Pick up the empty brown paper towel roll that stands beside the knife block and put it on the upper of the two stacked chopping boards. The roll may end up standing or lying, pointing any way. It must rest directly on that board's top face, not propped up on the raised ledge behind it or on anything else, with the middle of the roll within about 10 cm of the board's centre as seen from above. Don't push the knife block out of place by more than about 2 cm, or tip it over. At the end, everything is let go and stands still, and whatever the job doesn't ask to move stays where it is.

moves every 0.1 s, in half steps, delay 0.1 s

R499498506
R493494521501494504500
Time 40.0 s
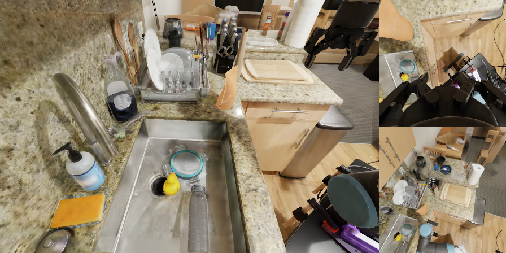C543 R602550372500600499599499485085

R482488545502486509500
R473484572503476513500
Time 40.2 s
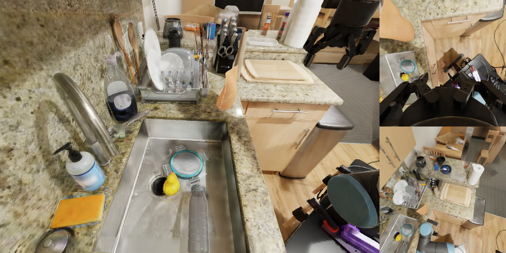C543 R601549375498600499599502489085

R465480594506470516500
R462478616508464518500
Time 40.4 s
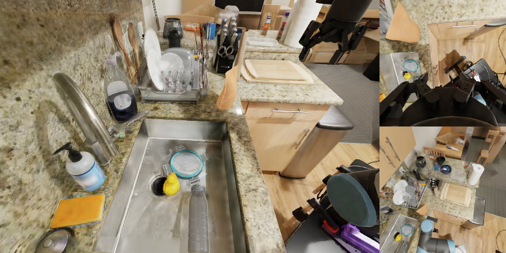C543 R598548381495600500600505495085

R459476636511460521500
R458478654515454522500
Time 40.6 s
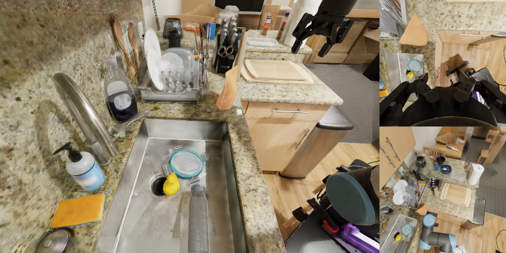C543 R594545395487599502599513510085

R459482667519452523500
R462486678523448524500
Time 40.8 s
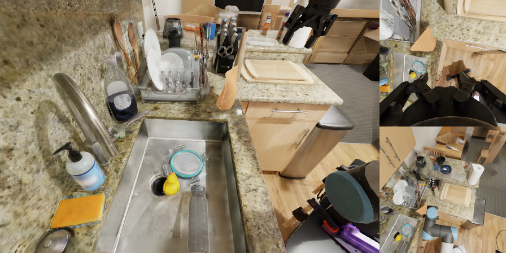C543 R590543410479598506595519526085

R467492686525448523500
R474498689529446522500
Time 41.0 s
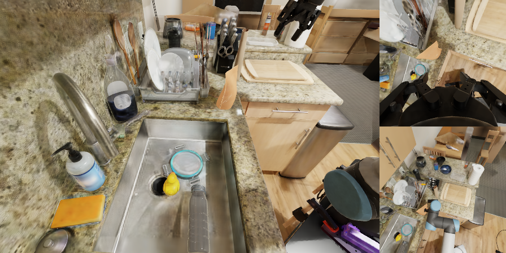C543 R587542422473596508590522538085

R479506687532448521500
R486512682534448519500
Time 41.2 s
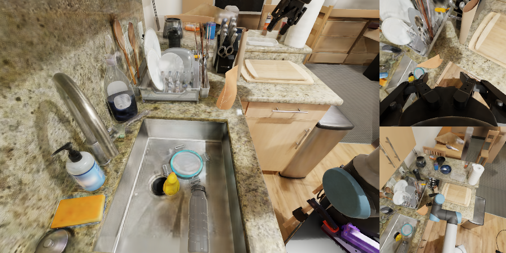C543 R584542443463592513577523559085

R491518673535452517500
R497520662535454515500
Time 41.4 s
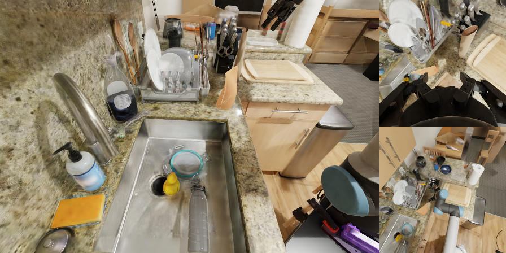C543 R584543455457589516569521570085

R503524647534460513500
R506526630532464510500
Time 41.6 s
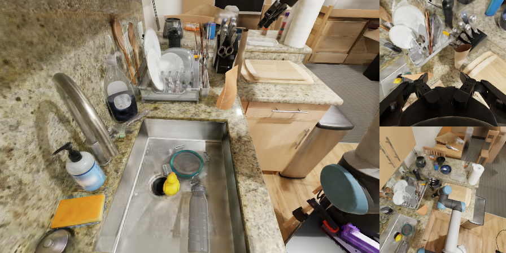C543 R583545473449584519554514583085

R509528610529470509500
R508524589523474508500
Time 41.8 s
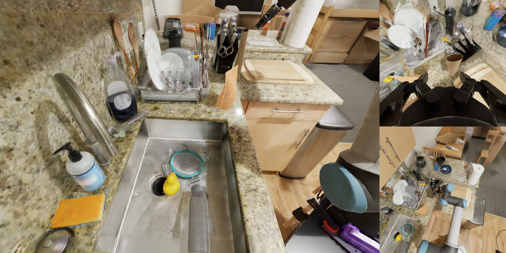C543 R584547484444580522545507589085

R508520564517482504500
R507514539512488503500
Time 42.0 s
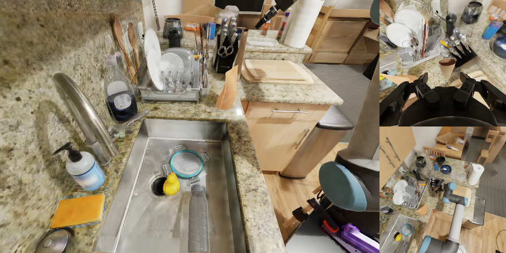C543 R584548490441578523539502592085

R504510517506496501500
R502504507
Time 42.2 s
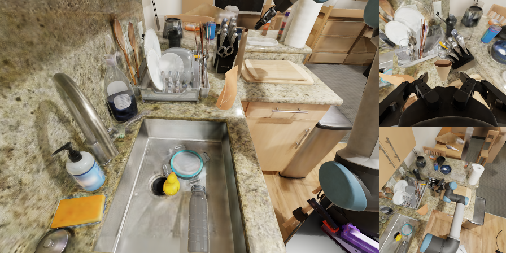C543 R585549492441577524537500593085

R501504502
R502506500
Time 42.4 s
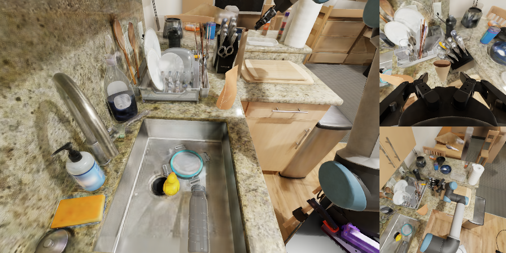C543 R585549493440576524537499593085

R502506500
R502506500
R500504498
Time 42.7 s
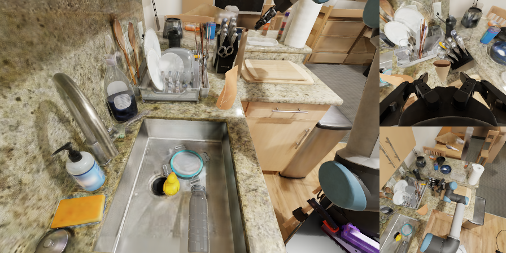C543 R585549493440577524537500593085

R500504498
hold
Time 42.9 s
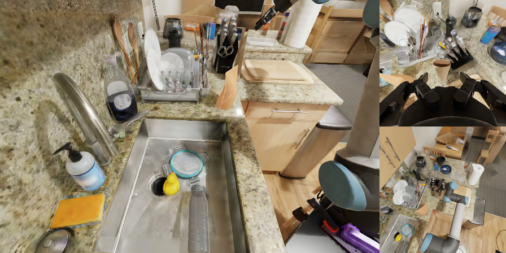C543 R585550493440577524537500593085

hold
hold
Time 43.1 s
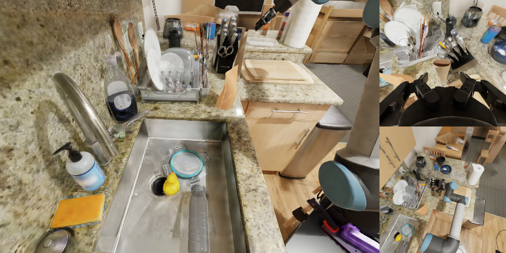C543 R585550493440577524537500593085

R492506498
R485514496
R476518498
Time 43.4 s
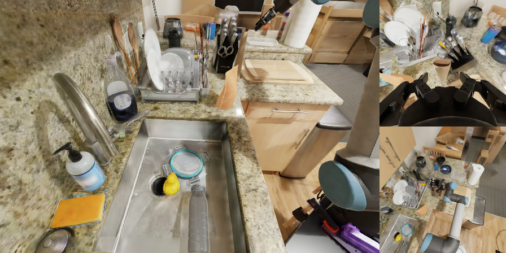C543 R584550492440577524537500593085

R475520500
R475520502
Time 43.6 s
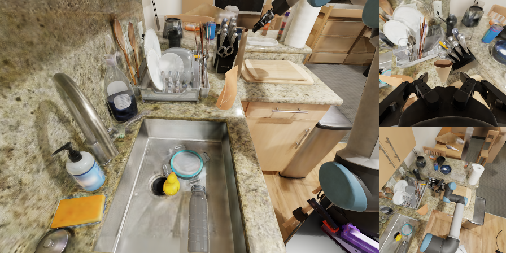C543 R583552492440576524537500593085

R476524504
R476524506
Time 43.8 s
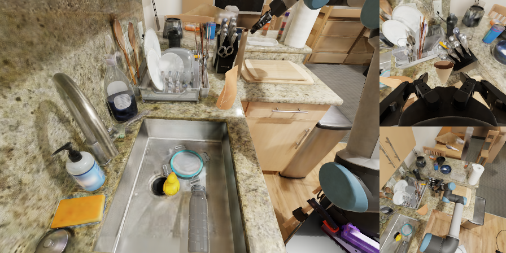C543 R580554493440576524537500593085

R476526506
R476526506
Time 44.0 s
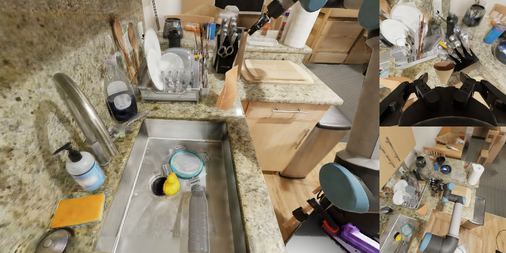C543 R579556494440576524537500593085

R476526506
R475524508
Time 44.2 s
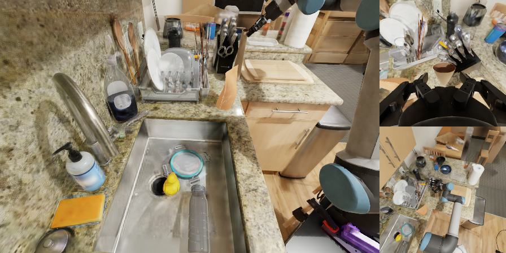C543 R577557494440576524537500593085

R475524508
R482518506
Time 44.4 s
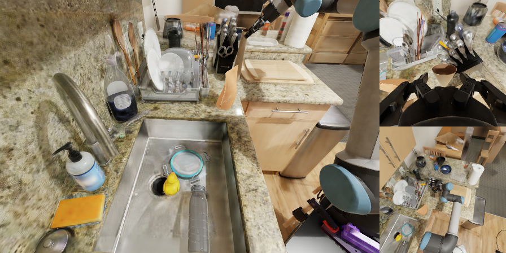C543 R575559495440576524537500593085

R489508501500500500460
R496500499500500500460
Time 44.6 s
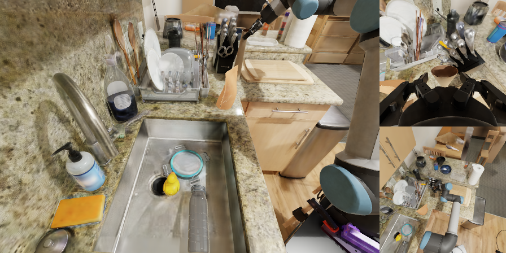C543 R574561495440576524537500593084

R496500499500500500460
R496498499500500500460
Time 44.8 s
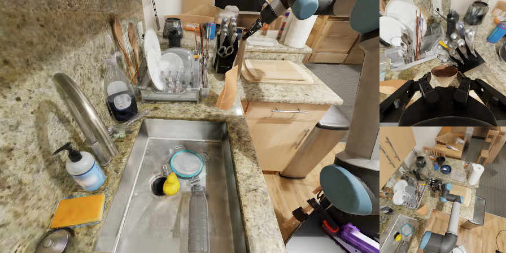C543 R574561495440576524538500593056

R496498499500500500460
R496498499500500500460
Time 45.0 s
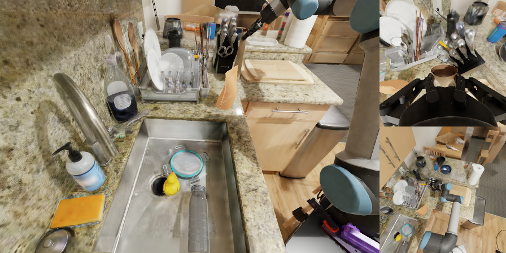C543 R574561495440576524538500593049

R498498500500500500460
R498498500500500500460
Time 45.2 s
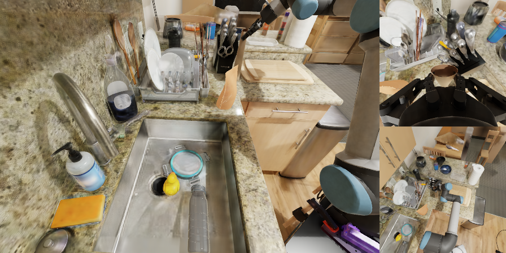C543 R574561495440576524538500593049

R500486500
R500476500
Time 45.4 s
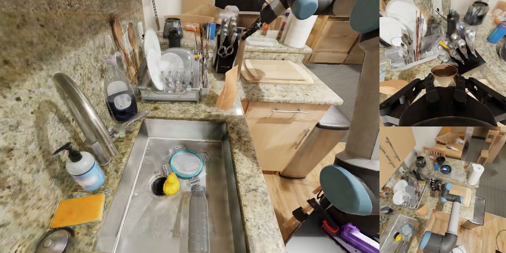C543 R574561495440576524538500593049

R500466500
R500464500
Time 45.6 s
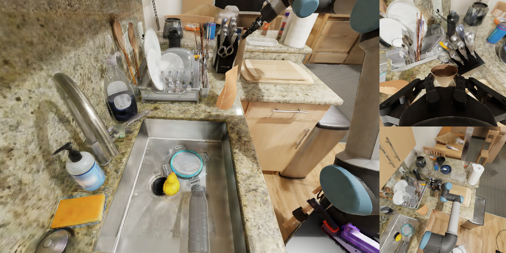C543 R574559495440576524538500593049

R500462500
R500462498
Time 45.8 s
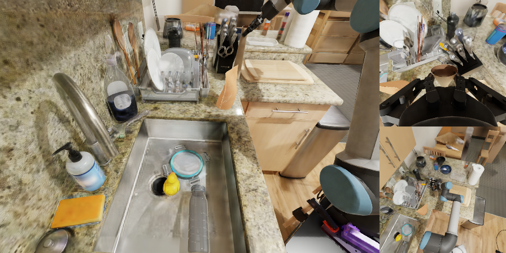C543 R574555495440576524538501593049

R500462498
R500462498
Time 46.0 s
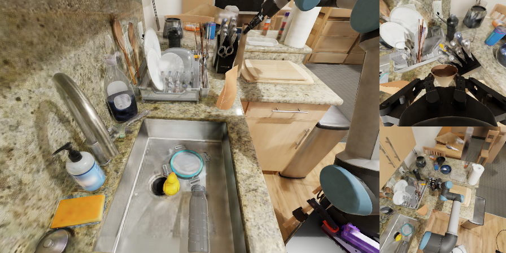C543 R574553495440577524538501593049

R500472500
R500484498
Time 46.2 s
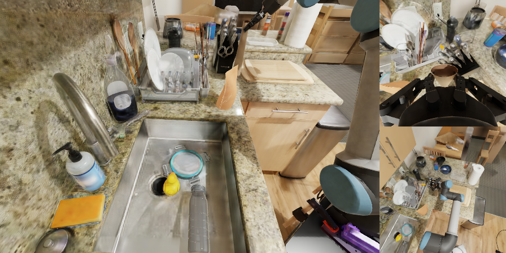C543 R574550495440576524538501593049

R500492498
R500494498
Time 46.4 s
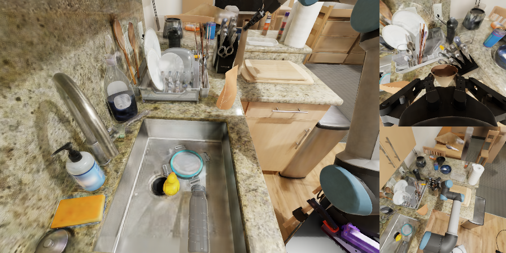C543 R574550495440576524538500593049

R500496500
R500496500
R500496500
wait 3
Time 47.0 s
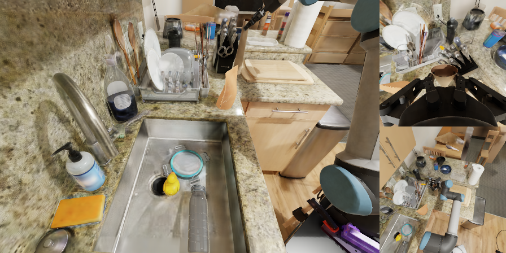C543 R574549495440576524538500593049

hold
R528500518499510498490
R604504562499532498490
R704508612497564495490
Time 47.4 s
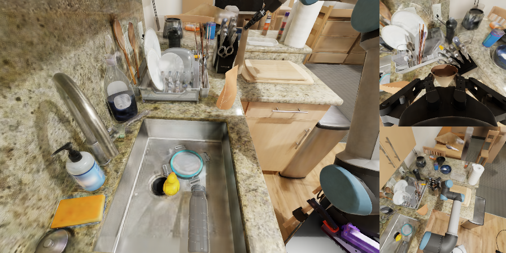C543 R579549498443577528543500590049

R790512641499586498490
R709510595498562500490
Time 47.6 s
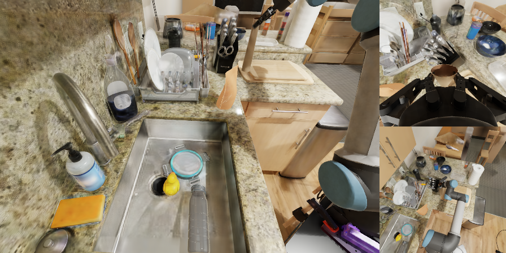C543 R603549511453578541565500576049

R715508578501560502490
R707506564501558502490
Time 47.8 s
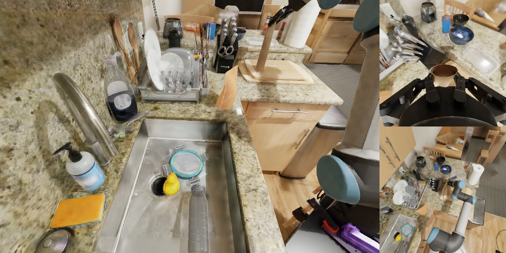C543 R616549516458578547574500567049

R717506562501560502490
R608508528500530502490
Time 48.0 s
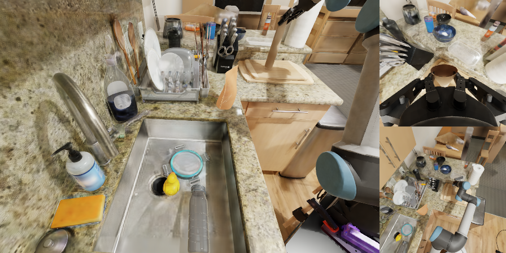C543 R636549522468577555586500551049

R533510508500508500490
R505510503
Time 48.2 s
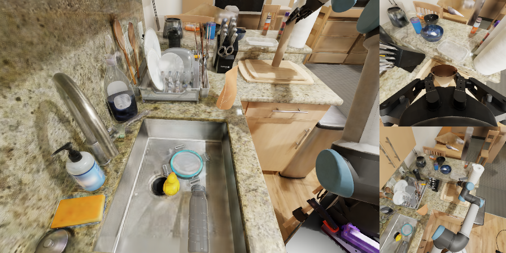C543 R644549524472577558590500544049

R503510503
R502510500
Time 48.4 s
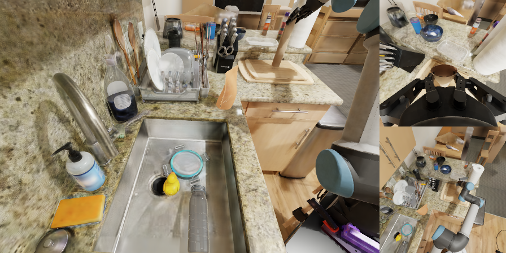C543 R645549524472577558590500544049

R502510500
R502508500
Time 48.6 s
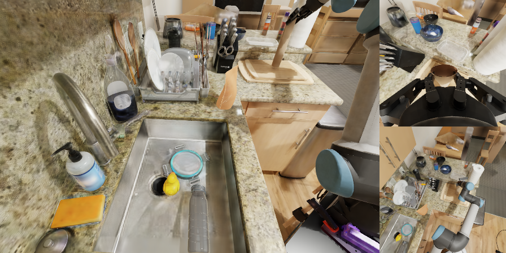C543 R645549524472577558590500544049

R502506500
R502504500
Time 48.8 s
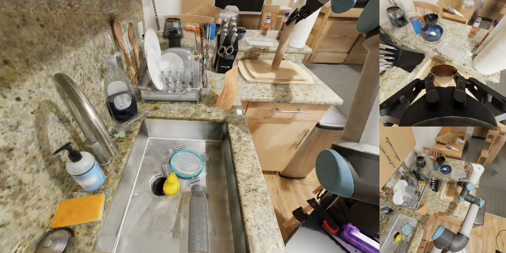C543 R645549524472577558590500544049

hold
hold
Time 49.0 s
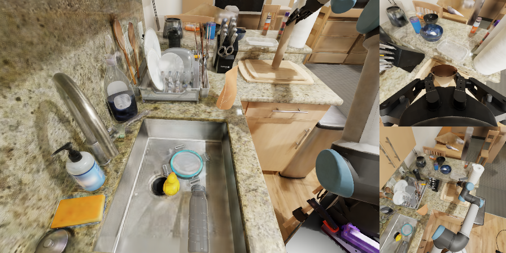C543 R645550524472577558590500544049

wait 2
R500508500
R500514500
R500516500
R500512500
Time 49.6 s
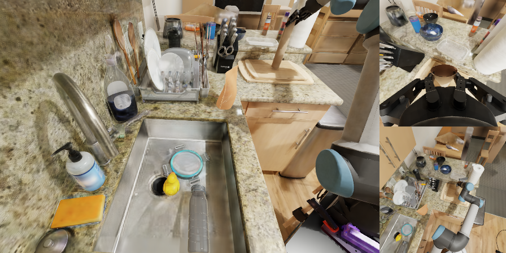C543 R645551524472577558590500544049

R500508500
R500508500
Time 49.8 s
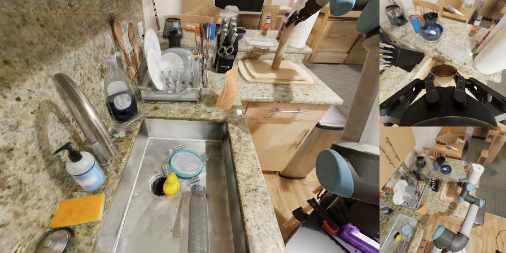C543 R645552524472577558590500544049

R500506500500500500536
R500504500500500500536
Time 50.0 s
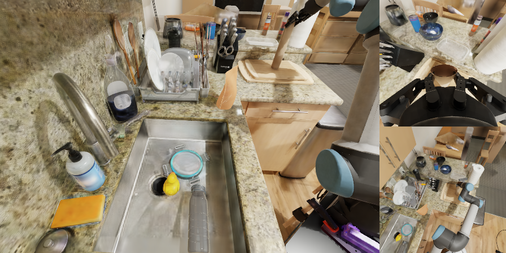C543 R645553524472577558590500544049

R500502500500500500536
R500502500500500500529
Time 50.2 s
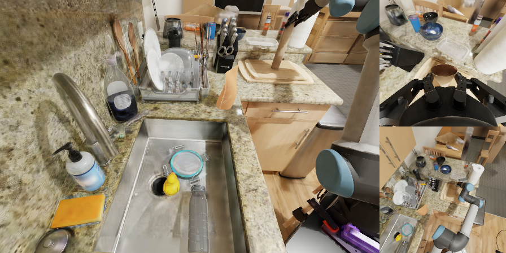C543 R645553524472577558590500544067

R502498499500500500518
R503494497500500500507
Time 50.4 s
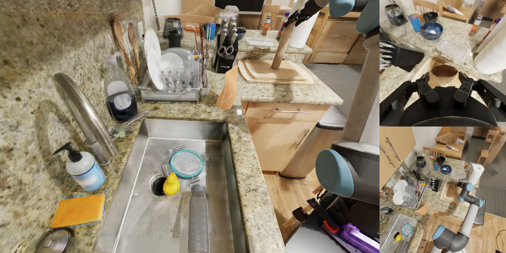C543 R645553524472577558590500544085

R505486489
R506476483
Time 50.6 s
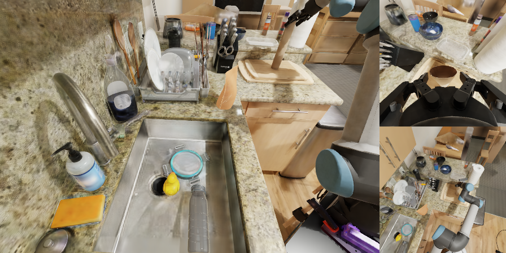C543 R645553524472577558590500544085

R508468477
R507466479
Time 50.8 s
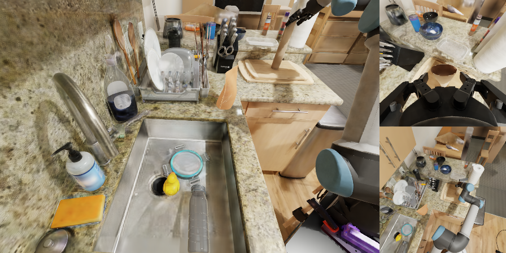C543 R646551523472577557590500544085

R508464477
R507464479
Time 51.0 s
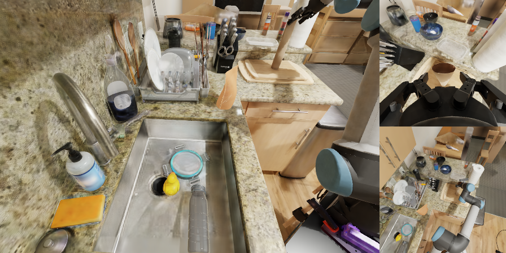C543 R647549521472577557590500544085

R508464477
R507466479
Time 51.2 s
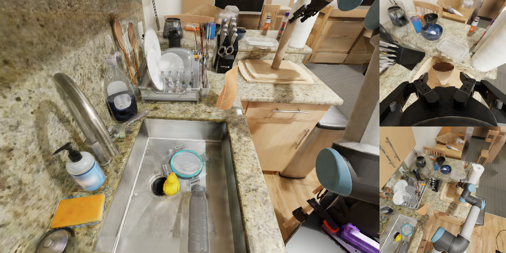C543 R648547519472577557590500544085

R508466477
R508466477
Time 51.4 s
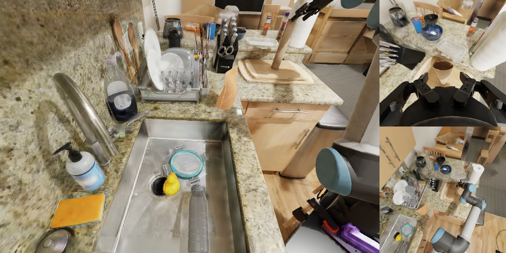C543 R649545518472577557590500544085

R508464477
R508464477
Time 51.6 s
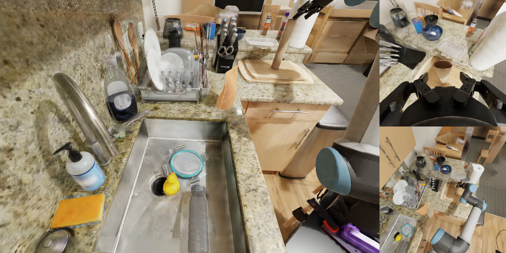C543 R650542516472577557590500544085

R504474485
R500482492
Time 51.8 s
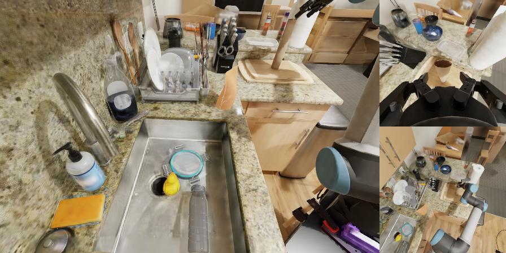C543 R651540514472577557590500544085

R497490497
R497490497
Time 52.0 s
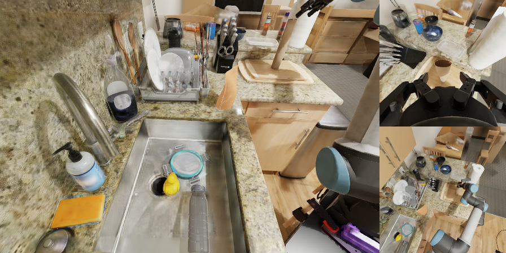C543 R651540514472577557590500544085

R497490497
R497490497
R499492498
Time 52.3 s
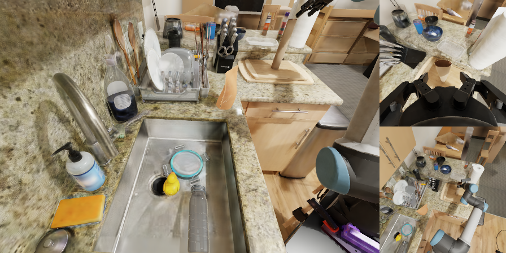C543 R650539514472577558590500544085

R499496498
hold
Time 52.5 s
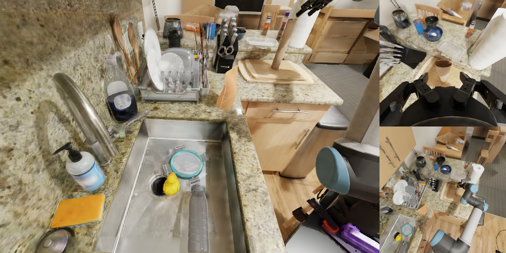C543 R650539514472577558590500544085

hold
hold
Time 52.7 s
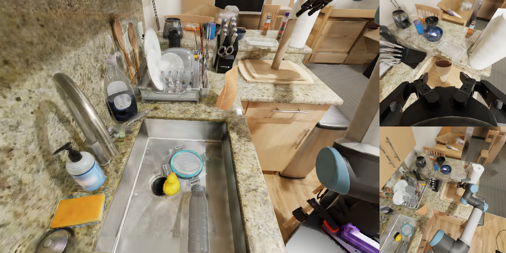C543 R650539514472577558590500544085

hold
hold
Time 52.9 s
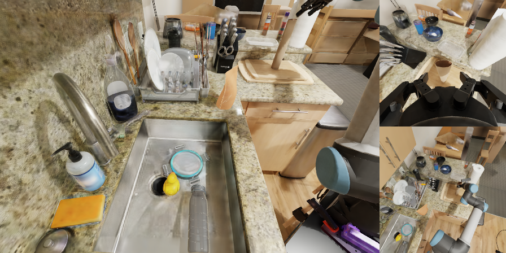C543 R650539514472577558590500544085

hold
hold
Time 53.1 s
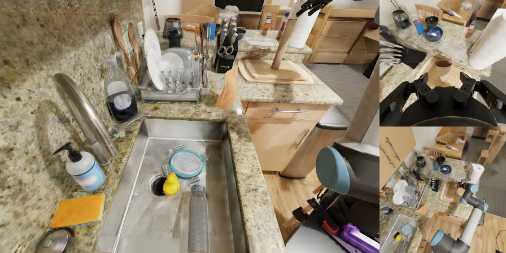C543 R650539514472577558590500544085

hold
hold
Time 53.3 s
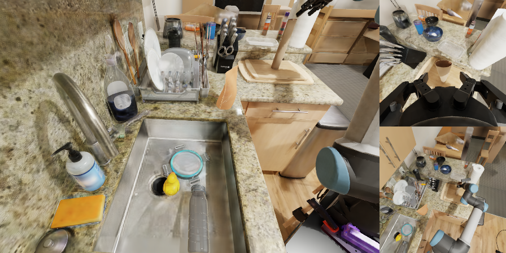C543 R650539514472577558590500544085

hold
hold
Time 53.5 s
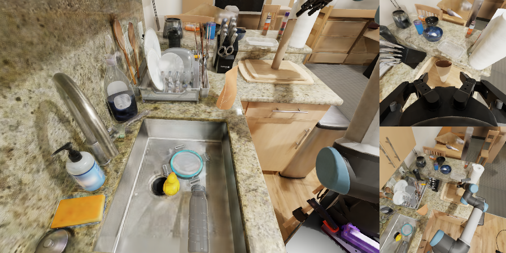C543 R650539514472577558590500544085

hold
hold
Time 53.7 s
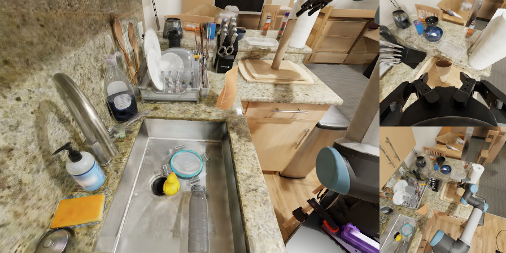C543 R650539514472577558590500544085

done
